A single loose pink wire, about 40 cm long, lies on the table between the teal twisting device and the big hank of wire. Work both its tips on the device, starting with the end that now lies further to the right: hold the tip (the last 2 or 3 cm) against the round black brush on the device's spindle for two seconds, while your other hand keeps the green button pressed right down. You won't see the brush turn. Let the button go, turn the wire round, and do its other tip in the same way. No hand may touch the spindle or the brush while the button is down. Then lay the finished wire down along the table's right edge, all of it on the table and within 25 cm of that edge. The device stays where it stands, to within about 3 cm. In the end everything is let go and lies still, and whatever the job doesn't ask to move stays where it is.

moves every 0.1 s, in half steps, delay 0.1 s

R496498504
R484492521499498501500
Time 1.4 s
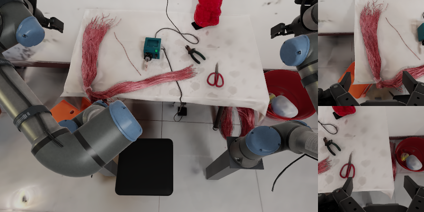C563 R623658407502589546600500495088 L386655413501589546600502495087

R467486546497496500500
R444478574496494502500
R421476596494492500500
R398476615493490502500
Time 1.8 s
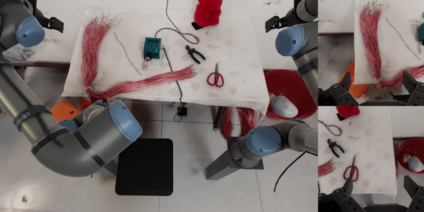C563 R616655416501590544600500498088 L386655413501589546600502495087

R373484631492488500500
R350494645490486502500
R323510653490486502500
R299528656490486502500
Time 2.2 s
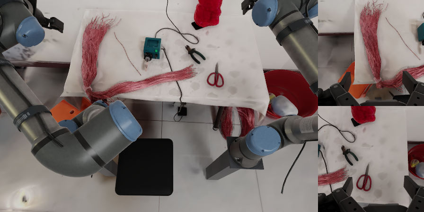C563 R593653440497592539600501505088 L386655413501589546600502495087

R275548650489486501500
R256570641489484501500
R240594626487484499500
R230618607489484498500
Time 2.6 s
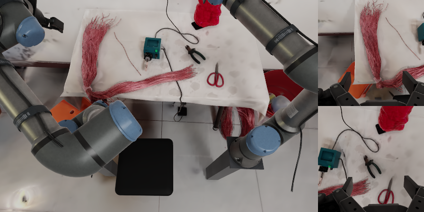C563 R552662466493594532599502514088 L386655413501589546600502495087

R325582562491490498500
R324596545494490497500
R306614535493488499500
R324602530494490497500
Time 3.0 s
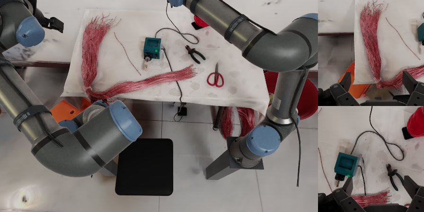C563 R516679479492596527598502522088 L386655413501589546600502495087

R335612515493490496500
R327626500493490496500
R270676491493486496500
R299672474493488496500
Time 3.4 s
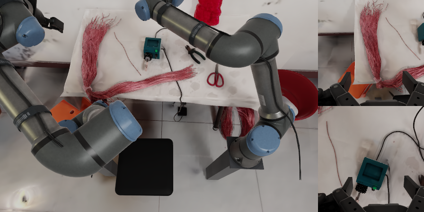C563 R482702481492597522596501528088 L386655413501589546600502495087

R326660466493490496500
R357642462493492496500
R386620462494494497500
R419592467497494497500
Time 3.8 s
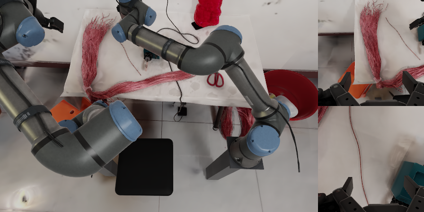C563 R451729476493598517594500534088 L386655413501589546600502495087

R452556478
R477526490
R494508497
hold
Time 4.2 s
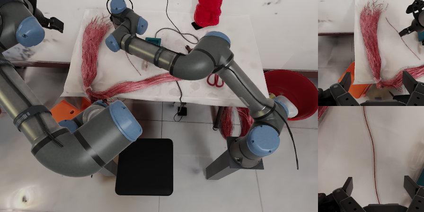C563 R443739472494599516593500536088 L386655413501589546600502495087

hold
hold
hold
R496510504499500499466 L500500500499468483460
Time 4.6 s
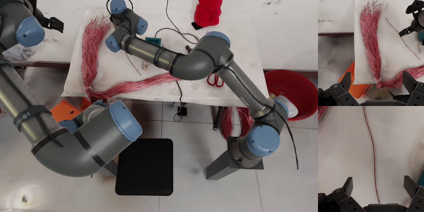C563 R443739472494599516593500536088 L386655413501589546600502495087

R495522506494500497466 L500500500500436467460
R493528507493500496466 L500500500498424460460
R498532509491500498460 L500500500500424462460
R498530509494500497462 L500500500498426460460
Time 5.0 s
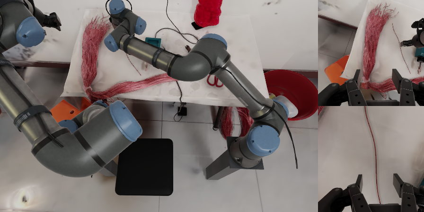C563 R442742473495599513593500536055 L387655413501589546594484529051

R499530510494500497465 L500500500498424460460
R500528506494500497477 L497500500499446472468
R500526506496500499492 L499500501499466483482
R502526504 L499500501501480490493
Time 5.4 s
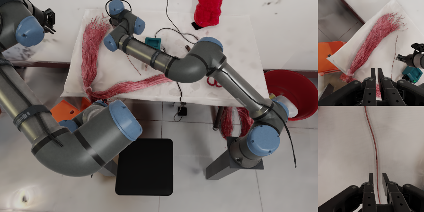C563 R441747474496599510593500536017 L387655413501589546570467564003

R502522504 L500500500501482490500
R502520504499500499500 L500500500500482492500
R502518504 L500500500500484492500
R502518504 L500500500498486493500
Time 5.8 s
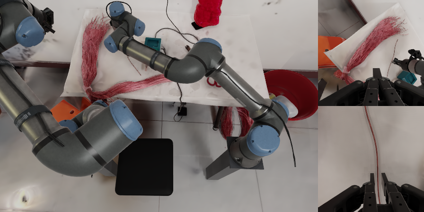C563 R441750474497600509593500536014 L387655413501589546560463571000

R503516503 L499498501500488494500
R503514503497500500500 L500500500500490494500
R503514503 L500500500501490496500
R502512504 L500500500501492496500
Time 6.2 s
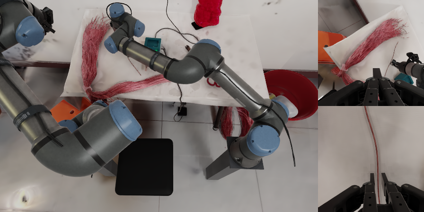C563 R441752475497600508593500536014 L387655413501589546553461575000

R501512501 L500500500501492496500
R501510501 L500500500498494496500
R501510501 L500500500498492496500
R500508503 L500500500500494497500
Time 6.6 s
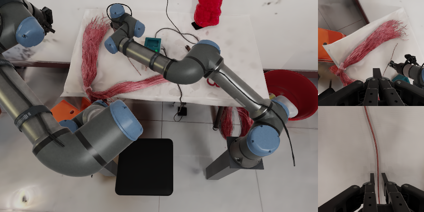C563 R441754475497600508593500536014 L386655413501589546548460578000

R500508503499500499500 L500500500500494497500
R501508501 L500500500500496497500
R503508503 L500500500500494497500
R504510501 L500500500500494497500
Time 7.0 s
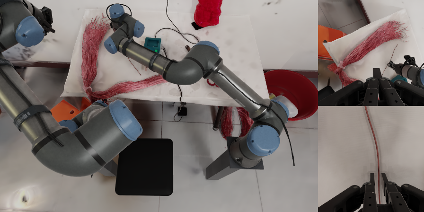C563 R441755475497600507593500536014 L387655413501589545544459580000

R502506504 L500500500500494497500
R501508501 L500500500500494497500
R500506503
R501508501 L500500500500494497500
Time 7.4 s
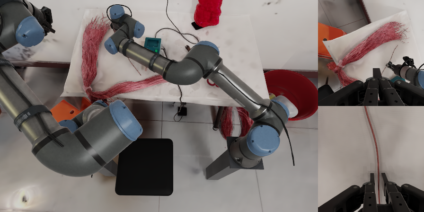C563 R441756475497600507593500536014 L387655413501589546541458581000

R501508501
R501506501
R503504503
R503504503
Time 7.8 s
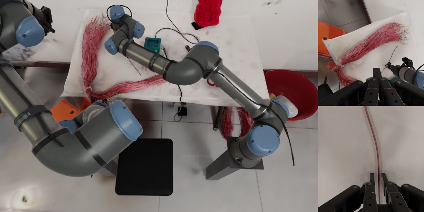C563 R441757475497600507593500536014 L387655413501589546539458582000

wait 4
R500502500
R501502499
R503502500
R503502500
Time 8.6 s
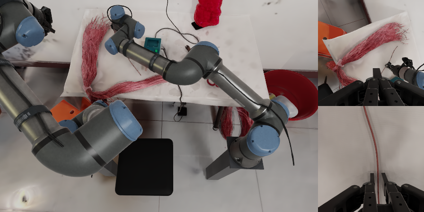C563 R441757475498600507593500536014 L387655413501589545539458582000

R500500500
hold
R501496499
R501494499
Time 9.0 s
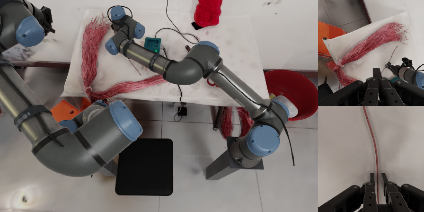C563 R441758475497600507593500536014 L387655413501589545539458582000

R501494499
R500494500
R499494501
R499494501
R500496500
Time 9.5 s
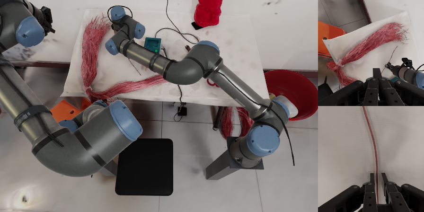C563 R441757475498600507593500536014 L387655413501589545539458582000

hold
hold
hold
hold
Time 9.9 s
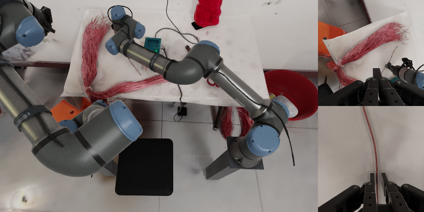C563 R441757475497600507593500536014 L387655413501589545539458582000

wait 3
R500502500
hold
R500502500
R500504500
R500504500
R500506500
R500506500
R500506500
R500506500
R500508500
R500508500
R500508500
R500508500
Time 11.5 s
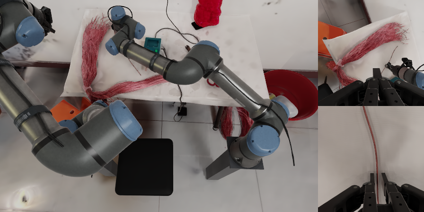C563 R441758475497600507593500536014 L387655413501589545539458582000

R500500500
hold
hold
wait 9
R500500500500500500486
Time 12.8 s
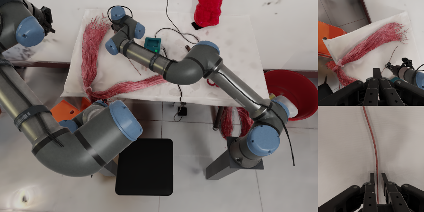C563 R441758475497600507593500536014 L387655413501589545539458582000

R500500500500500500486
R500500500500500500486
hold
hold
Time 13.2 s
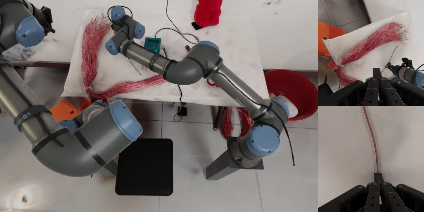C563 R441758475497600507593500536001 L387655413501589545539458582000

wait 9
R500498500500500500514
R500494500500500500513
R500496500500500500513
hold
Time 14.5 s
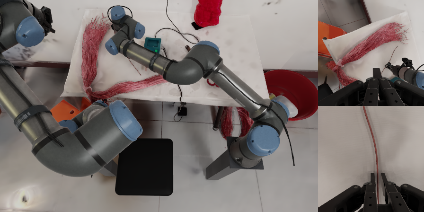C563 R441758475498600507593500536013 L387655413501589545539458582000

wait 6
R500502500
hold
hold
R500502500
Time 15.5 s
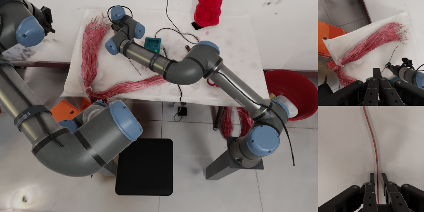C563 R441758475497600507593500536014 L387655413501589545539458582000

hold
R500504500
R500504500
R500506500
R500506500
R500500500
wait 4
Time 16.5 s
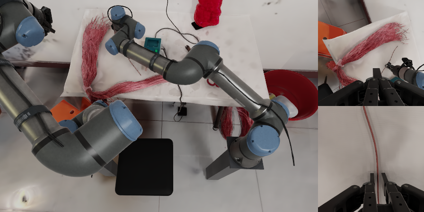C563 R441758475497600507593500536014 L387655413501589545539458582000

hold
hold
hold
hold
hold
hold
hold
R500502500
hold
R500504500
R500500500
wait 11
R500502500500500500486
R500502500500500500486
R500500500500500500486
hold
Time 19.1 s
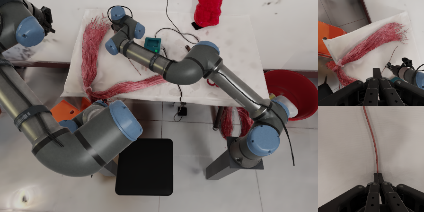C563 R441758475497600507593500536002 L387655413501589545539458582000

hold
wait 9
R500498500500500500514
R500494500500500500513
R500494500500500500513
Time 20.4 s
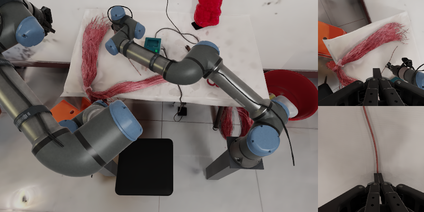C563 R441758475497600507593500536007 L387655413501589545539458582000

R500496500
R500496500
R500496500
R500496500
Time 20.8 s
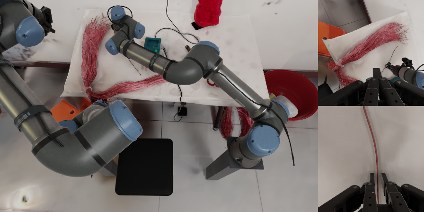C563 R441758475498600507593500536014 L387655413501589545539458582000

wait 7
R500502500
R500504500
R500504500
R500504500
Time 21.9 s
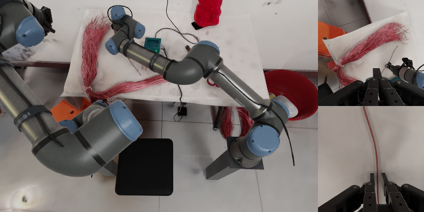C563 R441757475497600507593500536014 L387655413501589545539458582000

R500506500
R500506500
R500508500
R500508500
R500506500
R500500500
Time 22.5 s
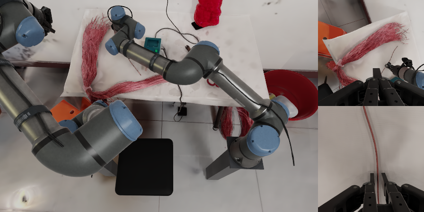C563 R441758475497600507593500536014 L387655413501589545539458582000

hold
hold
hold
hold
hold
hold
hold
hold
hold
hold
hold
R500502500
hold
R500504500
R500500500
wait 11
R500500500500500500486
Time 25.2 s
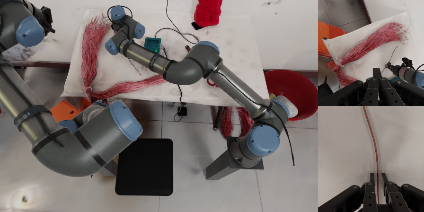C563 R441758475497600507593500536014 L387655413501589545539458582000

R500500500500500500486
R500502500500500500486
hold
hold
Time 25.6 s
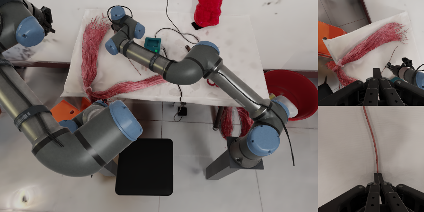C563 R441758475497600507593500536001 L387655413501589545539458582000

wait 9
R500498500500500500514
R500494500500500500513
R500494500500500500513
R500496500
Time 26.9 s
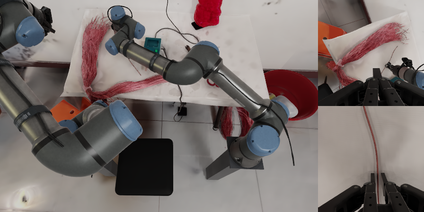C563 R441758475497600507593500536013 L387655413501589545539458582000

R500496500
R500496500
R500496500
R499496501
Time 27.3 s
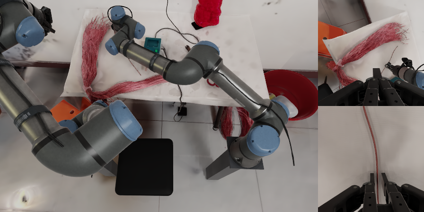C563 R441758475497600507593500536014 L387655413501589545539458582000

R499496501
hold
hold
hold
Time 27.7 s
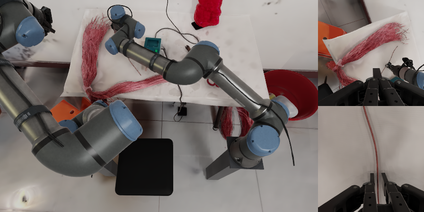C563 R441757475497600507593500536014 L387655413501589545539458582000

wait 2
R503502497
R503502494496500499500
R503500494
R500496494496500499500
R504500496496500499500
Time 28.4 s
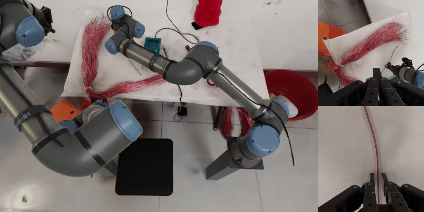C563 R441758474498600505593500536014 L387655413501589545539458582000

R501496496
R501500496496500499500
R503500497496500499500
R504500496494500497500
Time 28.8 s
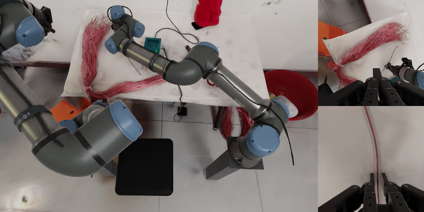C563 R442757474499600503593500536014 L387655413501589545539458582000

R504500496
R503500497496500499500
hold
hold
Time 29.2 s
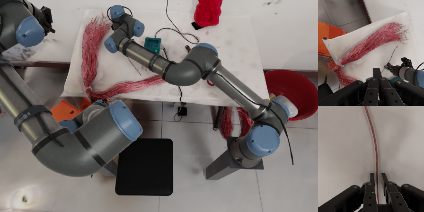C563 R442758473500600500593500536014 L387655413501589545539458582000

hold
hold
hold
hold
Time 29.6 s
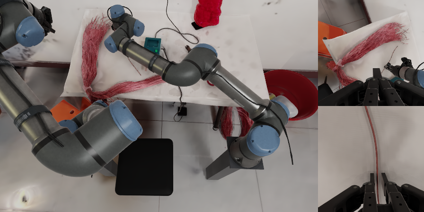C563 R442758473500600500593500536014 L387655413501589545539458582000

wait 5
R500502500
hold
R500504500
R500504500
R500504500
R500504500
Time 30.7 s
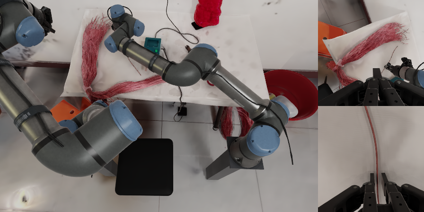C563 R442758473500600500593500536014 L387655413501589545539458582000

R500506500
R500506500
R501506499
R500500500
hold
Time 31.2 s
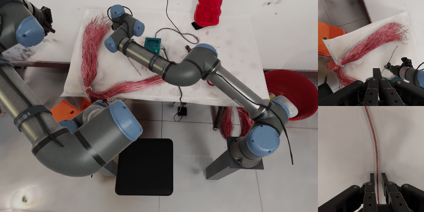C563 R442758473500600500593500536014 L387655413501589545539458582000

hold
hold
hold
hold
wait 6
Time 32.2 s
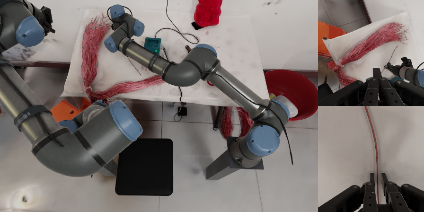C563 R442758473500600500593500536014 L387655413501589545539458582000

R500500500500500500486
R500500500500500500486
R500500500500500500486
hold
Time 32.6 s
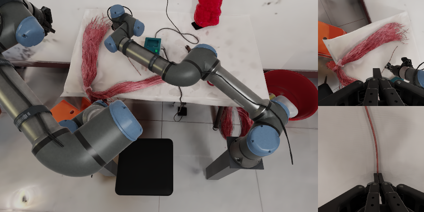C563 R442758473500600500593500536002 L387655413501589545539458582000

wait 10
R503486494
R504470490
R508440480
R506416473
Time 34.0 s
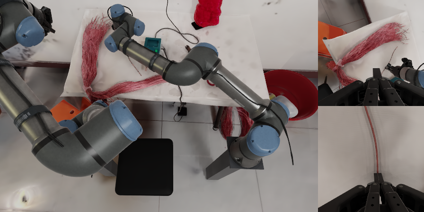C563 R443756472500600500593500536001 L387655413501589545539458582000

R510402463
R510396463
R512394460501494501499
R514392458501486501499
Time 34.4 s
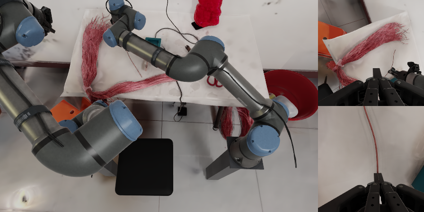C563 R445740466500600500593500536001 L387655413501589545539458582000

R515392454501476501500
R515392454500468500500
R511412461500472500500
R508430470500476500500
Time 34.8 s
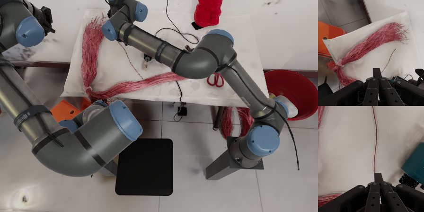C563 R448722458500600500587500550000 L387655413501589545539458582000

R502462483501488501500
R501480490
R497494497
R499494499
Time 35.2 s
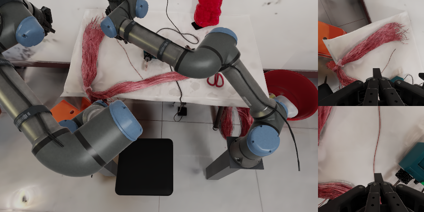C563 R449716456500600500583500556000 L387655413501589545539458582000

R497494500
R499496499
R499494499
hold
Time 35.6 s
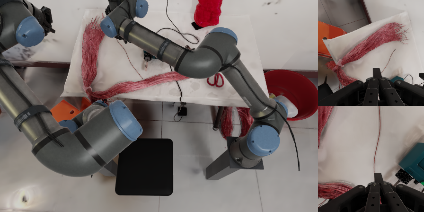C563 R449716455500600500583500556000 L387655413501589545539458582000

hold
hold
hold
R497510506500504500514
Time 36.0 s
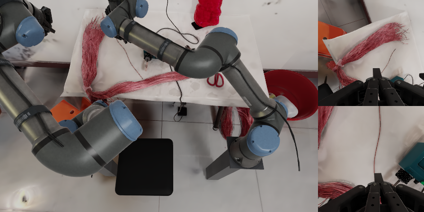C563 R449715455500600500583500556000 L387655413501589545539458582000

R496522510500506500514
R495532514500508500514
R498536514499506499500
R498538514499506499500
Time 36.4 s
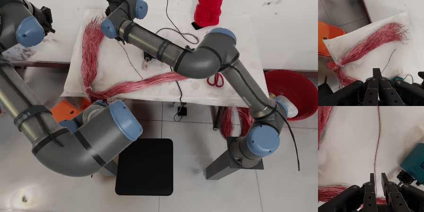C563 R448718457499600500584500554014 L387655413501589545539458582000

R497536516499506499500
R497536516500508500500
R498528511500506500500
R498528511500506500500
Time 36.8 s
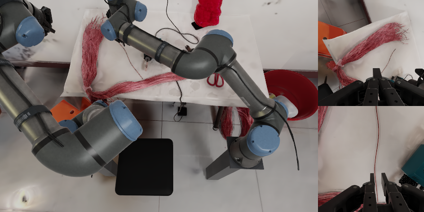C563 R447724459500600500586500550014 L387655413501589545539458582000

R499532513499506499500
R497538516499508499500
R498536514499508499500
R498536514500508500500
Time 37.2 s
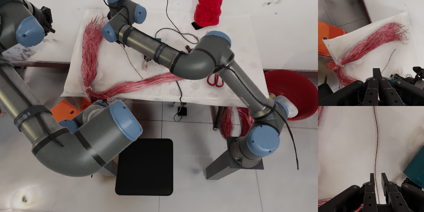C563 R446728461500600500588500547014 L387655413501589545539458582000

R498536514500506500500
R498536514500506500500
R499530513
R499528513500506500500
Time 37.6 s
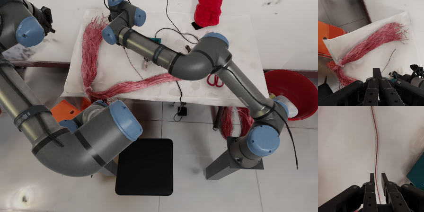C563 R445734463500600500590500544014 L387655413501589545539458582000

R498530514500506500500
R498536514499508499500
R498538514499508499500
R498536514499508499500
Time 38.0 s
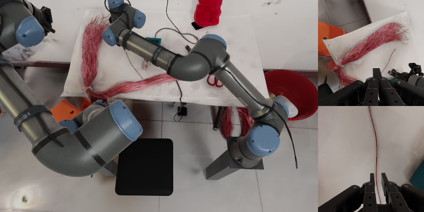C563 R445738465500600500592500540014 L387655413501589545539458582000

R498538514500508500500
R498536514500506500500
R499530510500506500500
R502528507
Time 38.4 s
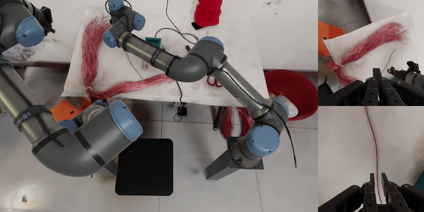C563 R444744467500600500593500536014 L387655413501589545539458582000

R502526504
R503528503
R503530503
R503526503
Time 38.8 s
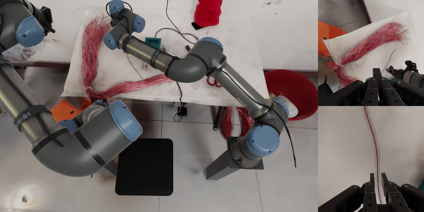C563 R444747468500600500594500535014 L387655413501589545539458582000

R503524503
R504522501
R504522501
R504520501
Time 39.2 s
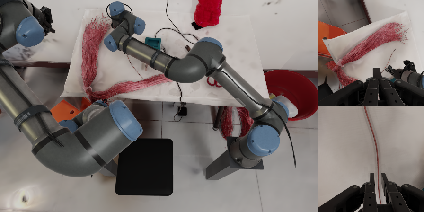C563 R444750468500600500594500535014 L387655413501589545539458582000

R503518503
R504518501
R504518501
R504516501
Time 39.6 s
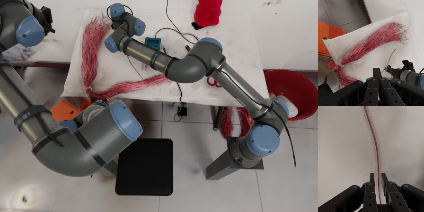C563 R444753468500600500594500535014 L387655413501589545539458582000

R503510503
R503512503
R504514501
R503512503
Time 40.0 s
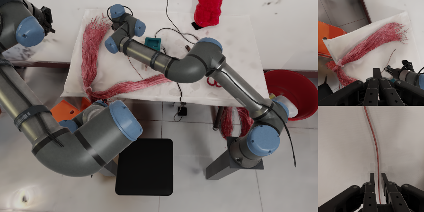C563 R444754468500600500594500535014 L387655413501589545539458582000

R503512503
R503510503
R504512501
R504512501
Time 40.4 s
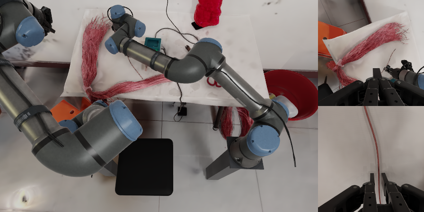C563 R444755468500600500594500535014 L387655413501589545539458582000

R501510501
R503512503
R504514501
R504512501
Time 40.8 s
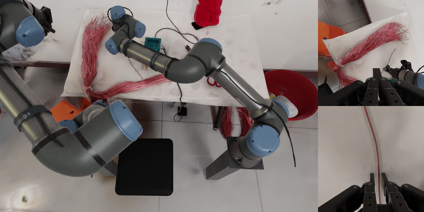C563 R444756468500600500594500535014 L387655413501589545539458582000

R504510501
R501504501
R501504501
R501504501
R503504503
R503504503
hold
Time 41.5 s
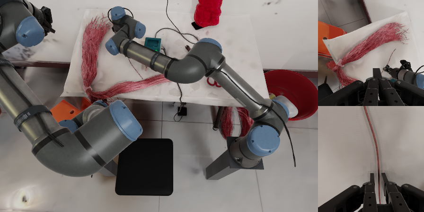C563 R444757468500600500594500535014 L387655413501589545539458582000

hold
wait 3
R501502499
R503502500
R503504500
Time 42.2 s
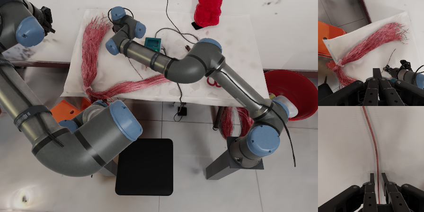C563 R444757468500600500594500535014 L387655413501589545539458582000

hold
hold
R500498500
R500500500
hold
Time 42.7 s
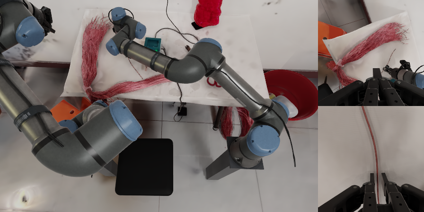C563 R444758468500600500594500535014 L387655413501589545539458582000

R500502500
hold
R500504500
R500500500
hold
hold
hold
hold
hold
hold
hold
hold
hold
hold
hold
R500504500
hold
hold
R500500500
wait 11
R500500500500500500486
R500500500500500500486
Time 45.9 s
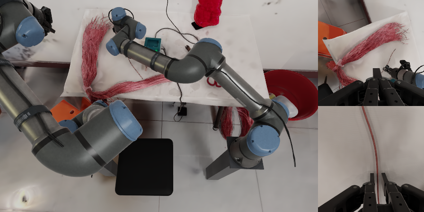C563 R444758468500600500594500535014 L387655413501589545539458582000

R500500500500500500486
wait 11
R500492500
R500484500
R501472499
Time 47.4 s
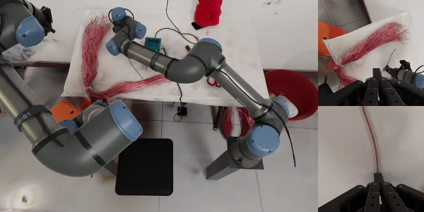C563 R445758468500600500594500535002 L387655413501589545539458582000

R500464497
R500472497
R499486499
R497494500
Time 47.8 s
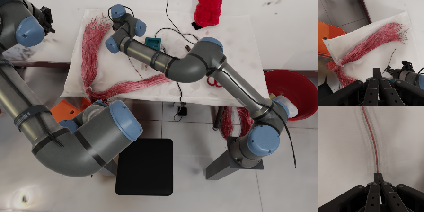C563 R445754468500600500594500535002 L387655413501589545539458582000

R499496499
hold
hold
R497494500
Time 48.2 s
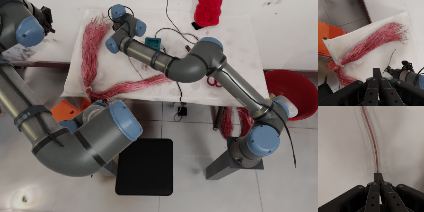C563 R445754468500600500594500535002 L387655413501589545539458582000

R497494500
hold
hold
hold
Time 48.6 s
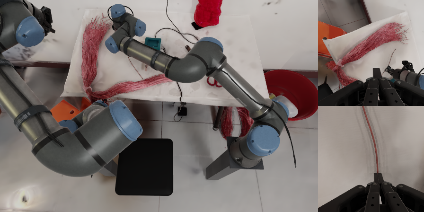C563 R445753468500600500594500535002 L387655413501589545539458582000

R501494499
R501488499
R503470497
R503458494
R502440491
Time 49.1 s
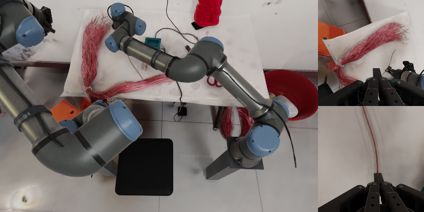C563 R445750467500600500594500535002 L387655413501589545539458582000

R504434490
R505428486500496500499
R506426484500492500499
R506426478500486500499
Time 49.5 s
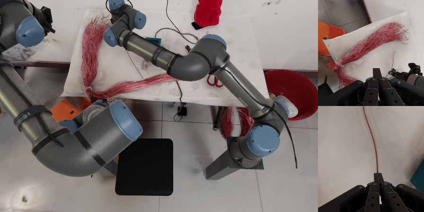C563 R446738465500600500593500536002 L387655413501589545539458582000

R509426476500482500499
R511426473500480500499
R513428471500478500499
R510434474500480500499
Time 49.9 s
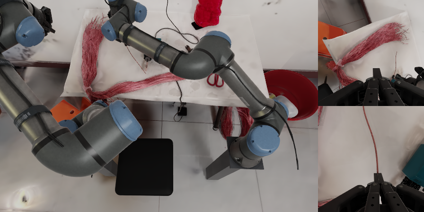C563 R447725461500600500589500546002 L387655413501589545539458582000

R507442477500482500499
R506460484500488500499
R505470488500492500499
R503486494
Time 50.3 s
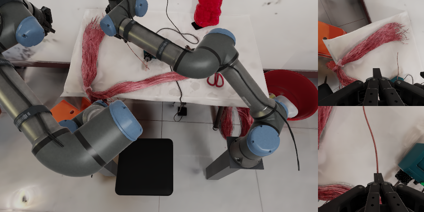C563 R449715457500600500584500554002 L387655413501589545539458582000

R501496499
hold
hold
hold
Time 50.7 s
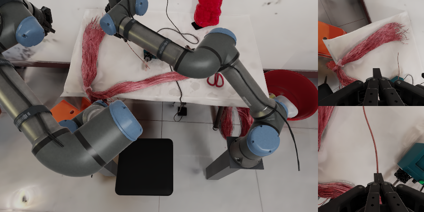C563 R449714457500600500583500555002 L387655413501589545539458582000

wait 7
R500498500
R501498499500496500499
R503498497500490500499
R507498495500484500499
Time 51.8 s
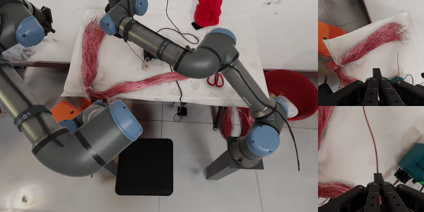C563 R449714456500600500582500557002 L387655413501589545539458582000

R508490494500480500499
R510488492500478500499
R511488491500474500499
R514488488501470501499
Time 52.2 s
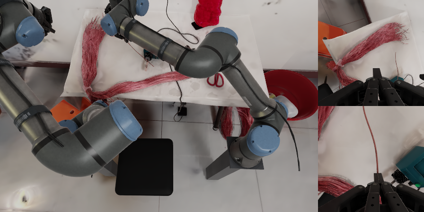C563 R450714455501600500575500566002 L387655413501589545539458582000

R516486488501464501499
R518486486501460501499
R519486485500456500499
R522488482500454500499
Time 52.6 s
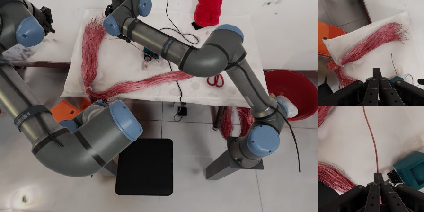C563 R454712453501600500558500581002 L387655413501589545539458582000

R523488480500452500499
R526488478501450501499
R527486476501446501499
R530488476501444501499
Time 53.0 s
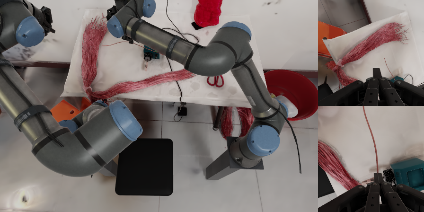C563 R458711450501600500531500595001 L387655413501589545539458582000

R531488474500442500499
R535490473500442500499
R537490471500440500499
R538492470501438501499
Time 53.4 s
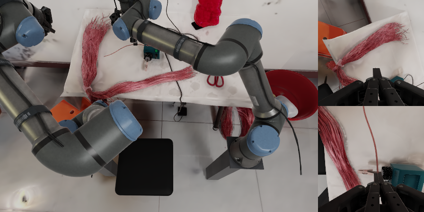C563 R465710445501600500495500600001 L387655413501589545539458582000

R538494470501438501499
R541494467501438501499
R542496468500438500499
R545498465500436500499
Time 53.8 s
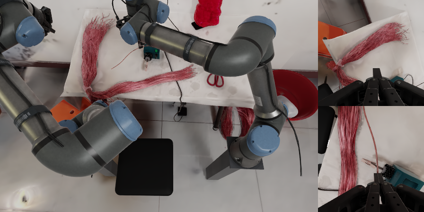C563 R472710440500600500458500591001 L387655413501589545539458582000

R545500465500436500499
R546500464500436500499
R545500465500438500499
R546502464501438501499
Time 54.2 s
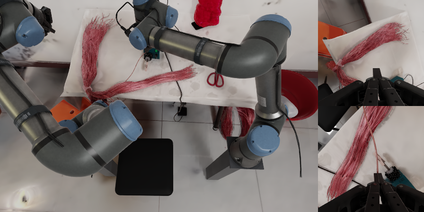C563 R481711433501600500426501567001 L387655413501589545539458582000

R546504464501440501499
R546504464501442501499
R545506465500444500499
R545506465500444500499
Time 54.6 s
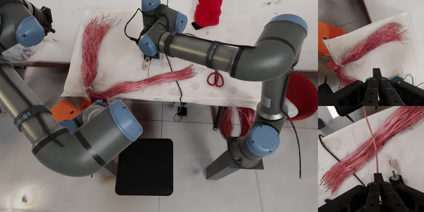C563 R490712427500600500406500535001 L387655413501589545539458582000

R544508467500446500499
R544508467500450500499
R541508470500452500499
R538508470500454500499
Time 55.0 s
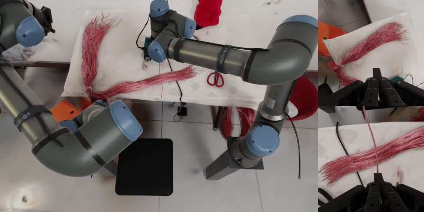C563 R498714421501600500400501503002 L387655413501589545539458582000

R535508473501458501499
R534508471501462501499
R531506474501466501499
R527506479500468500499
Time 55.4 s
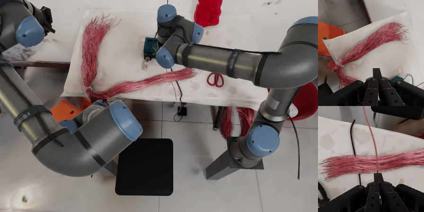C563 R505716416500600500403500477002 L387655413501589545539458582000

R523506483500472500499
R519504485500478500499
R516502488500482500499
R512502489500488500499
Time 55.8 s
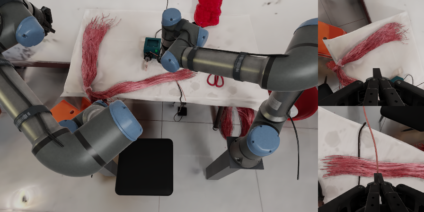C563 R509717413501600500408500462002 L387655413501589545539458582000

R507500495500492500499
R503498497
hold
hold
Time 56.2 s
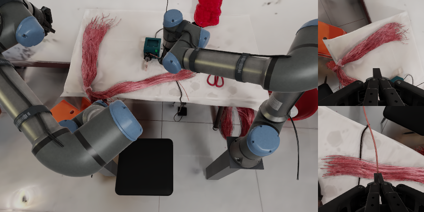C563 R510718412501600500410501457002 L387655413501589545539458582000

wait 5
L500500503501498499500
L503502511500498494500
L508506524500496492500
L515510538498494487500
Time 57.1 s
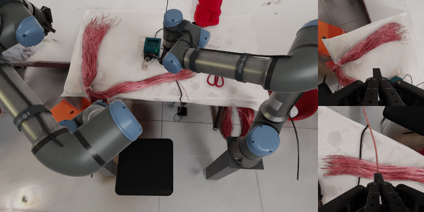C563 R510718412501600500410500457002 L387655414502589546537457582000

L522514550496490483500
L530520562493488480500
L540528572490486478500
L549534580490486475500
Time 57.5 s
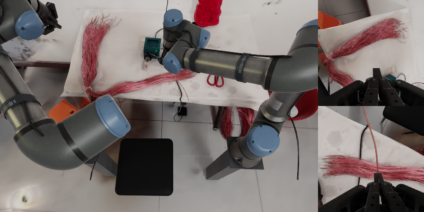C563 R510718412501600500410500457002 L391658423509590543527456586000

L561542585489484474500
L574550591486482474500
L589558592482482473500
L602568593479480473500
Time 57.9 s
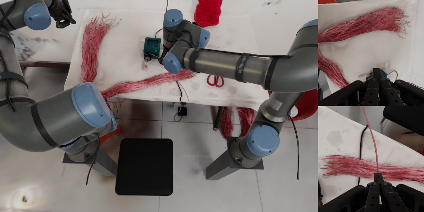C563 R510718412501600500410500457002 L403666438519591538511460591000

L615576588478480474500
L629586582475478477500
L639592573473480479500
L649598562472478480500
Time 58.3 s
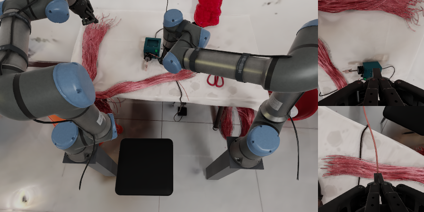C563 R510717412501600500410500457002 L424680454529592527493473596000

L654604551471480482500
L656606536471478484500
L656608525471480487500
L651606513473482491500
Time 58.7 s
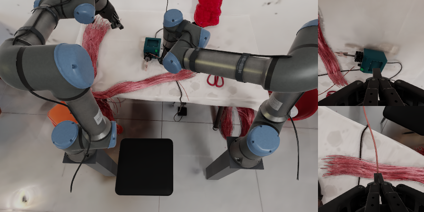C563 R510717412501600500410500457002 L451699462537592515479493597000

L643602503474484493500
L633596491476484494500
L618588486479486497500
L602578482480488498500
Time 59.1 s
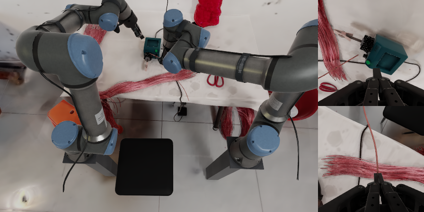C563 R510717412501600500410500457002 L476717463540592504468509594000

L583562483484492499500
L560546484489492501500
L536528490494496500500
L515514498
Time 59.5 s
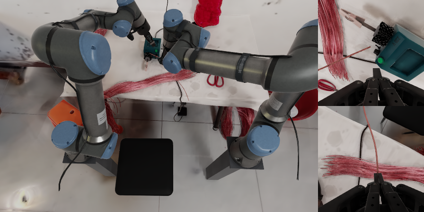C563 R510717412501600500410500457002 L490728460540592498463518591000

L503504500
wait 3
R496506504 L503512500
R492512509 L503522500
R491516513 L503530500
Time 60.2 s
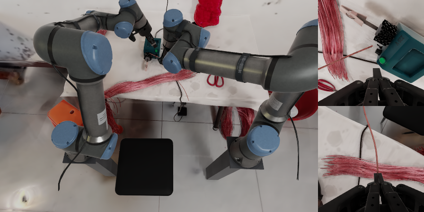C563 R510718413501600500410500457002 L491730459540592498463518591000

R492516512 L503530500
R495514512 L503528500
R493512510 L503524500
R496512510 L501522499497502500500
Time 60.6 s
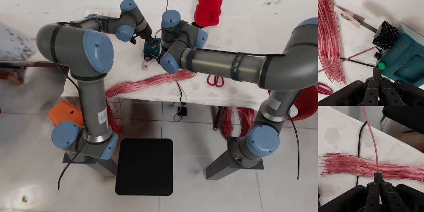C563 R508720414500600500410500457002 L492734460540592498463518591000

R495510509 L503520500
R497508506 L503516500
R499510504 L501510501
R500514503 L501506501
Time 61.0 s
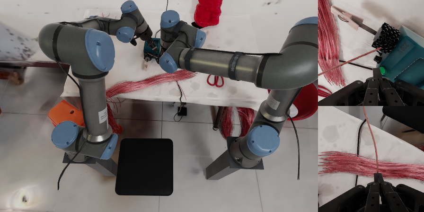C563 R507721416500600500410500457002 L492737459540592496463519591000

R502518504 L501506501
R503516503 L501506501
R503514503 L500506503
R503514500 L500506503
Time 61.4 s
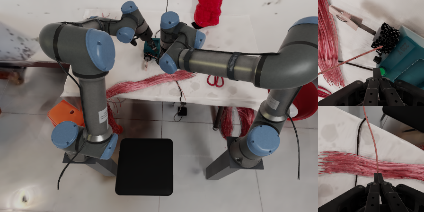C563 R507723416500600500410500457002 L492738460540592496464519591000

R501514501 L500506503
R503512500 L500504503
R501510501 L500504503
R501510501 L500504503
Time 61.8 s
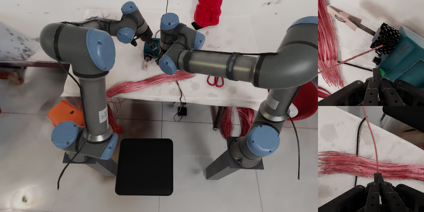C563 R507725416500600500410500457002 L492739460540592496464519591000

R501510501 L500504503
R501510501 L500504503
R503510500 L500504503
R501510501 L500504503
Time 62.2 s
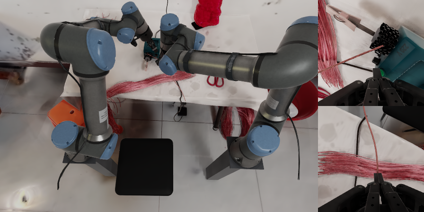C563 R507725416500600500410500457002 L492740460540592496464519591000

R503512500
R501512501 L500504503
R503510500 L500504503
R501510501 L500504503
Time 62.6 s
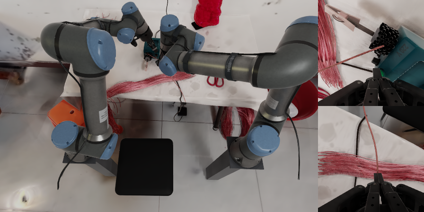C563 R507727416500600500410500457002 L492740460540592496464519591000

R501510501
R501508501
R503506500
R503504500
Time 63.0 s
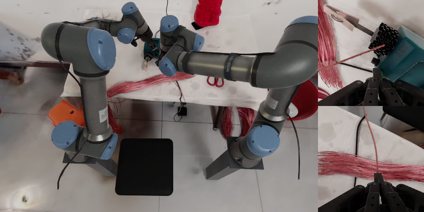C563 R507728416500600500410500457002 L492740461540592496464519591000

R503504500
hold
hold
hold
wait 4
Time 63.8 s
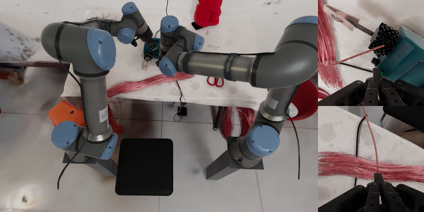C563 R507728416501600500410500457002 L492740461540592496464519591000

hold
hold
hold
hold
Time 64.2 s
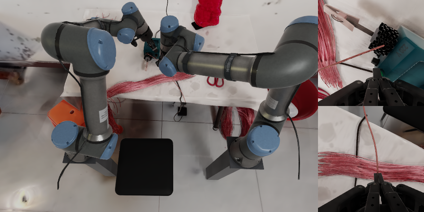C563 R507728416501600500410500457002 L492740461540592496464519591000

hold
hold
hold
hold
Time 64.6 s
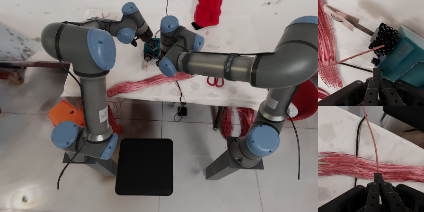C563 R507728416501600500410500457002 L492740461540592496464519591000

hold
hold
hold
hold
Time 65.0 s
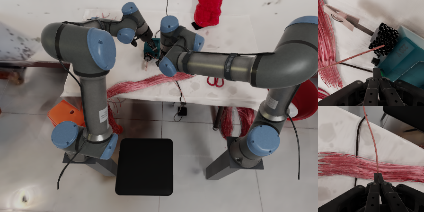C563 R507728416501600500410500457002 L492740461540592496464519591000

hold
hold
hold
hold
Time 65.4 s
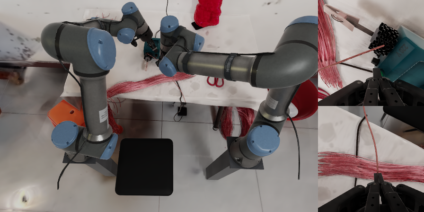C563 R507728416501600500410500457002 L492740461540592496464519591000

hold
hold
R504490496 L500490497
R507478493 L498478496
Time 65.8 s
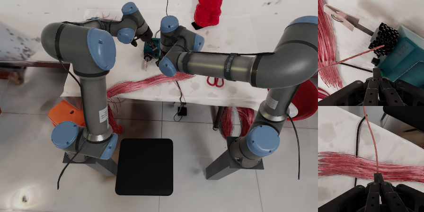C563 R507728416501600500410500457002 L492740461540592496464519591000

R512462484 L500460492
R512454478 L500448492
R510450477 L498446490
R510456480 L498450490
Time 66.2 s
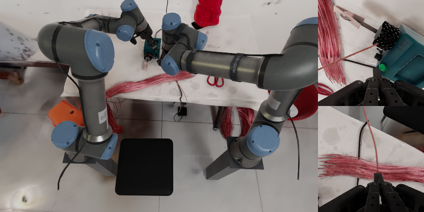C563 R509722414501600500410501457002 L492734459540592496464520591000

R505472488501522501499 L500470494
R501486496500544503499 L501484499
R499496499501584501499
R499498499500606500499
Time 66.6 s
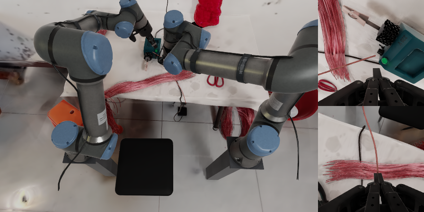C563 R511718412500600500403500474002 L492729458540592496464519591000

R499498499500624500499
R499498499500622500499
R499498499500622500499
R499498499500622500499
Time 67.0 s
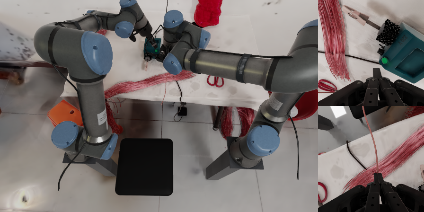C563 R510718411500600500411500546001 L492729458540592496464520591000

R499498499500624500499
R499498499501624501499
R497498500501624501499
R497498500501622501499
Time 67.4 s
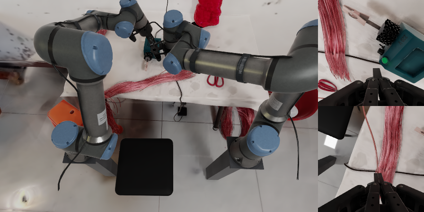C563 R510718412500600500469500595001 L492729458540592496464519591000

R499496499499622501499
R497496500500622500499
R497498500500624500499
R499498501500624500499
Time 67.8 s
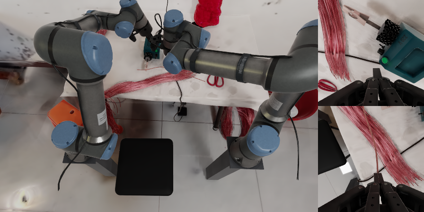C563 R510718412500600500544500590001 L492729458540592496464519591000

R499498499500600500499
R499498499500578500499
R499500499500540500499
R499498499500518500499
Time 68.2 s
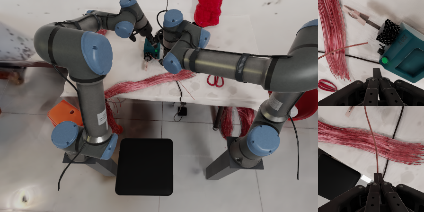C563 R510718412500600500587500549001 L492729458540592496464519591000

hold
hold
hold
hold
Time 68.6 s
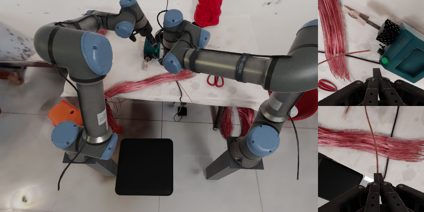C563 R510718412501600500589500546001 L492729458540592496464519591000

R489504506 L499512501
R481510512 L499524501
R477514517 L500532503
R479512514 L499532501500500500500
R482510514 L500528503
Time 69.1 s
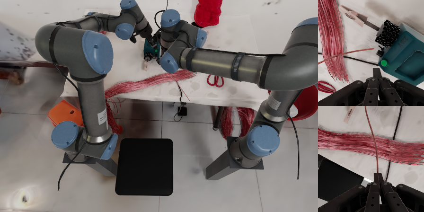C563 R507719414501600500589500546001 L492732459540592497464519591000

R484510512 L499528501
R485510511 L499526501
R486508509 L499524501500500500500
R490506508 L499518501
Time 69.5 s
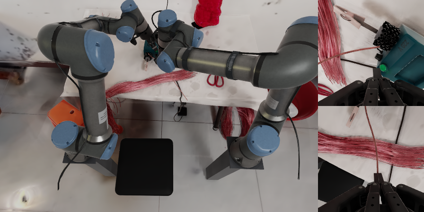C563 R504721416501600500589500546001 L492736459540592497464519591000

R495508506 L499514501
R499510501 L499510501
R499512501 L497510503
R501512501 L497510503
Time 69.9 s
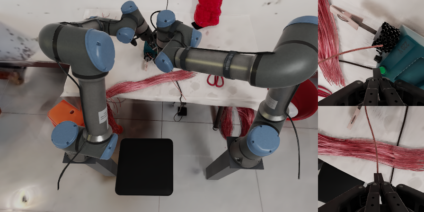C563 R503722417500600500589500546001 L492738459540592497464519591000

R501512501 L497508503
R501512501 L500508503
R501512501 L500508503
R501510501 L500508503
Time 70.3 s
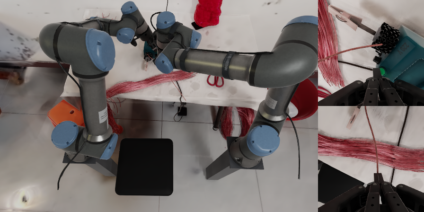C563 R503724417500600500589500546001 L492739460540592497464519591000

R501508501 L499506501
R501508501 L499506501
R501508501 L499506501
R503508500 L499506501
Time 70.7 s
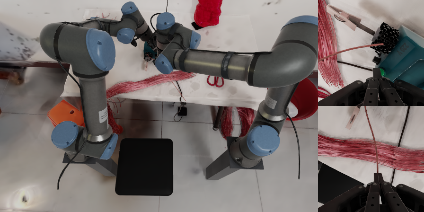C563 R503725417500600500589500546001 L492739460540592497464519591000

R503508500 L499506501
R501508501 L499504501
R501508501 L500504503
R501508501 L499504501
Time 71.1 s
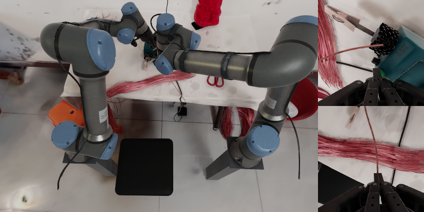C563 R503726417500600500589500546001 L492740460540592497464519591000

R501508501 L500504503
R501508501 L499504501
R501508501 L500504500
R501504501
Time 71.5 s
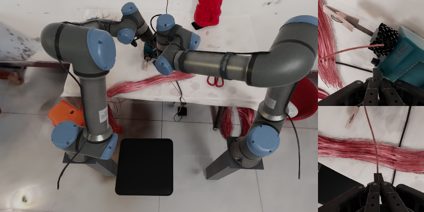C563 R503727417500600500589500546001 L492740461540592497464519591000

hold
hold
hold
hold
hold
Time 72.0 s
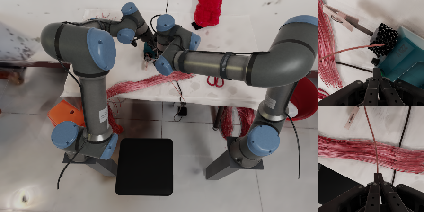C563 R503727417500600500589500546001 L492740461540592497464519591000

hold
hold
hold
hold
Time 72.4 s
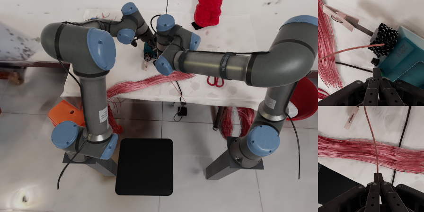C563 R503728417500600500589500546001 L492740461540592497464519591000

hold
hold
hold
hold
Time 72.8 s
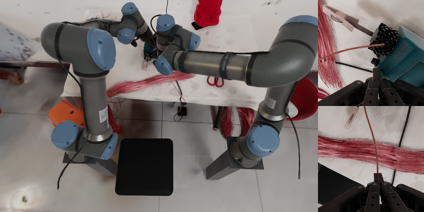C563 R503728417500600500589500546001 L492740461540592497464519591000

hold
hold
hold
hold
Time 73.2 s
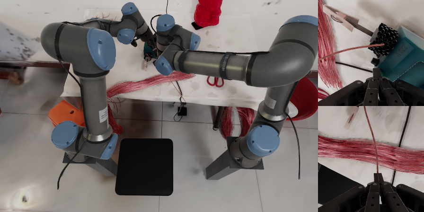C563 R503728417500600500589500546001 L492740461540592497464519591000

hold
hold
hold
hold
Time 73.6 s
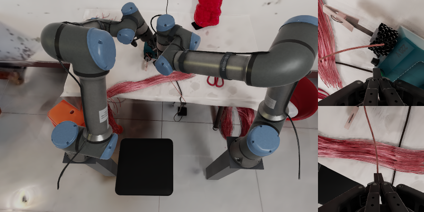C563 R503728417500600500589500546001 L492740461540592497464519591000

hold
hold
hold
R504482493 L496480496
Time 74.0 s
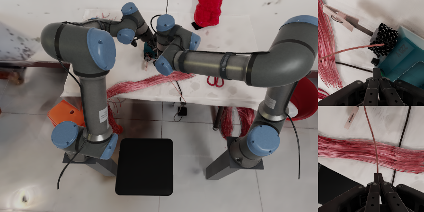C563 R503728417500600500589500546001 L492740461540592497464519591000

R508464485 L492460490
R513434477 L486426482500500500540
R513418474 L483408480503500500540
R513412474 L482404481503500500540
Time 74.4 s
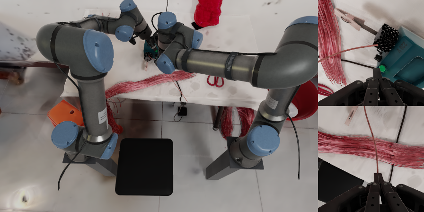C563 R505721415501600499589499546001 L491733458540592497464519591006

R512420475 L484414482503500500540
R506450484 L491450489500500500540
R501476493 L497476494500500500540
R497496500 L500498500500500500539
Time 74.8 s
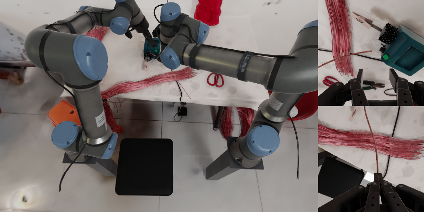C563 R507709411501600500589499546001 L488720456540592498464518591054

R497496500 L500500500500500500527
R497496500 L500500500500500500515
hold
hold
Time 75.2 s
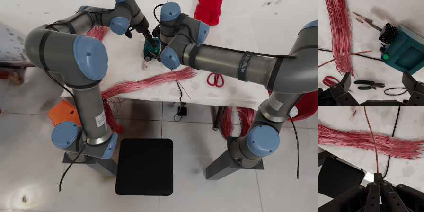C563 R507709411501600500589500546001 L488720456540592498464518591087

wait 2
R508502510
R532510537500508500499
R572522576500516500499
R614538612500524500499
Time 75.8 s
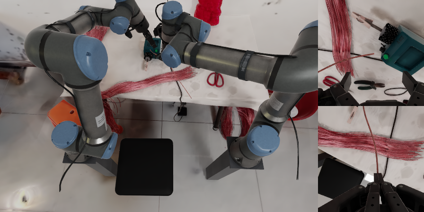C563 R510709415500600500590500544001 L488720456540592498464518591087

R657548634500530500499
R694556644500536500499
R728562642499540499499
R754566628499540499499
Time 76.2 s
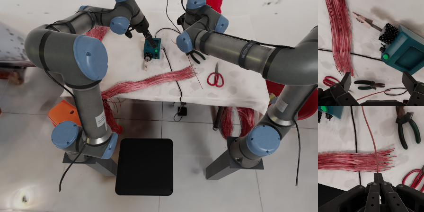C563 R538717438500600501597500525001 L488720456540592498464518591087

R770566607499540499499
R776564580500540500499
R767562551500538500499
R746556526499536499499
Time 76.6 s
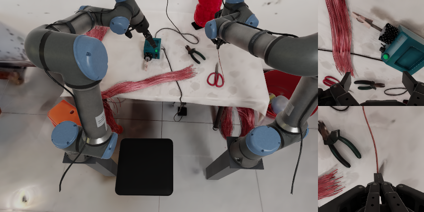C563 R586728457500600501600500500001 L488720456540592498464518591087

R710548507497530500499
R661538498497522500499
R600524494500514500499
R545514495
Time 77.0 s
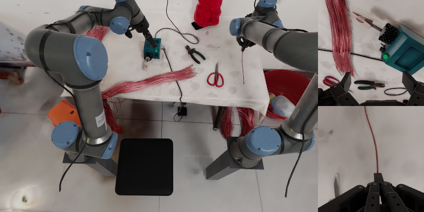C563 R621735459500600500599500483001 L488720456540592498464518591087

R513508495
R504504498
R503504497
R503504497
R503504497
R501504499
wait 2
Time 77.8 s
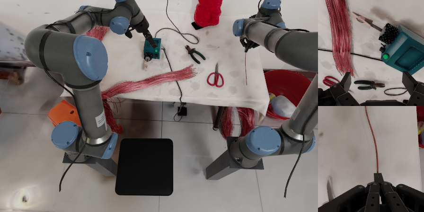C563 R625736459500600500598500481001 L488720456540592498464518591087

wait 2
R500512500
R500524500
R500532500
R500532500
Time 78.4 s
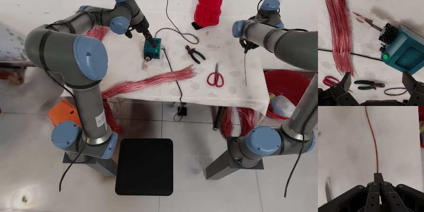C563 R625739459500600500598500481001 L488720456540592498464518591087

R501532501
R501532501
R501528501
R500526500
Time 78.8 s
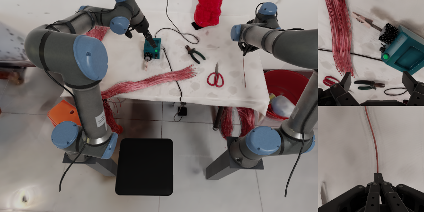C563 R625745459500600500598500481001 L488720456540592498464518591087

R500522500
R500518500
R500514500
R500514500
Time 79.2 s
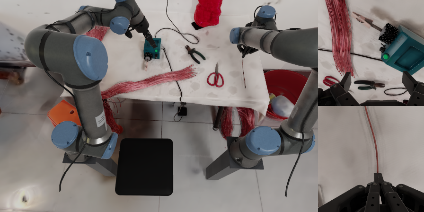C563 R625749459500600500598500481001 L488720456540592498464518591087

R500516500
R500514500
R500514500
R500512500
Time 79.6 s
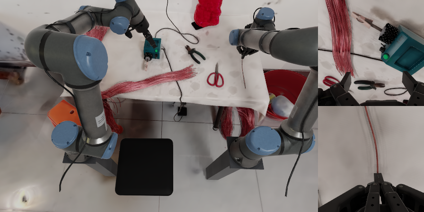C563 R625751459500600500598500481001 L488720456540592498464518591087

R501510501
R501508501
R500508500
R499508501
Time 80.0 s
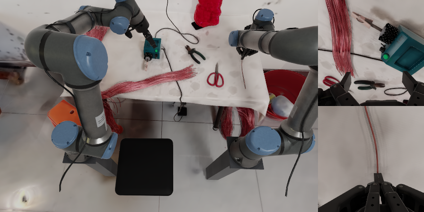C563 R625753459500600500598500481001 L488720456540592498464518591087

R500508500
R499506501
R499504501
R499504501
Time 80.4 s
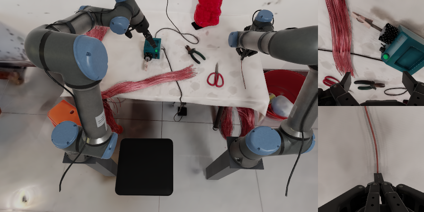C563 R625754459500600500598500481001 L488720456540592498464518591087

R500506500
R500506500
R500506500
R499506501
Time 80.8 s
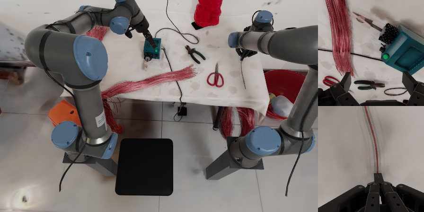C563 R625755458500600500598500481001 L488720456540592498464518591087

R499506501
R499506501
R500504500
hold
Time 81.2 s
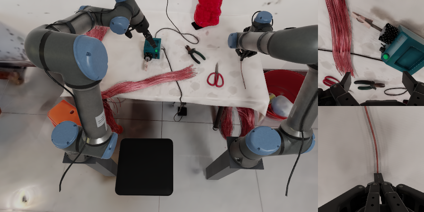C563 R625756459500600500598500481001 L488720456540592498464518591087

hold
hold
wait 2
R499500501500498500518
R499500501500498500518
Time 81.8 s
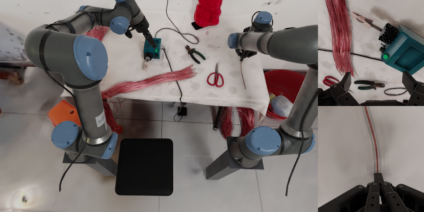C563 R625757459500600500598500481002 L488720456540592498464518591087

R500490500500500500525
R499480501500500500514
R500446500500500500525
R500418503500500500518
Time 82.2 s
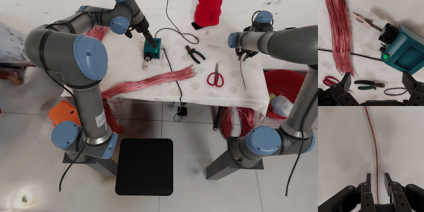C563 R625755458500600499598500481026 L488720456540592498464518591087

R499384501501500501539
R500370503501500501530
R499360501501500501540
R501360501500500500534
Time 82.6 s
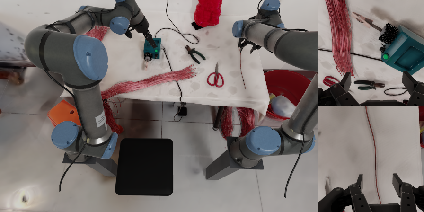C563 R625735459500600500598500481060 L488720456540592498464518591087

R500372500500500500522
R500384500500500500510
R500430500
R500468500
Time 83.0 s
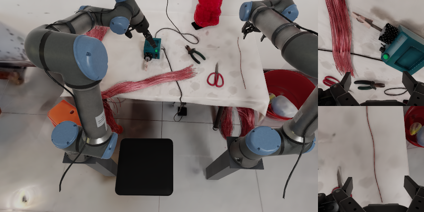C563 R625714459500600499598500481088 L488720456540592498464518591087

hold
hold
hold
hold
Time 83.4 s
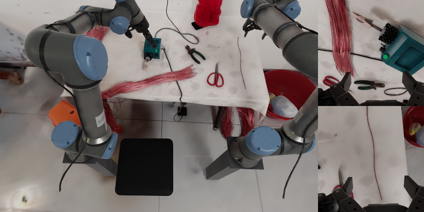C563 R625712459500600499598500481088 L488720456540592498464518591087

hold
hold
hold
hold
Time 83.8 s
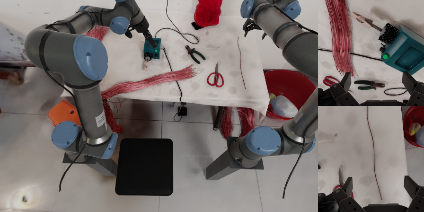C563 R625712459500600500598500481088 L488720456540592498464518591087

hold
hold
hold
hold
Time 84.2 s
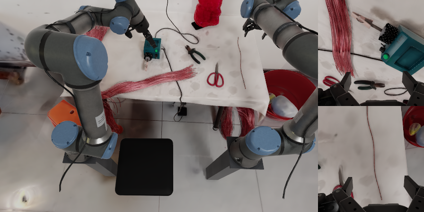C563 R625712459500600500598500481088 L488720456540592498464518591087

done
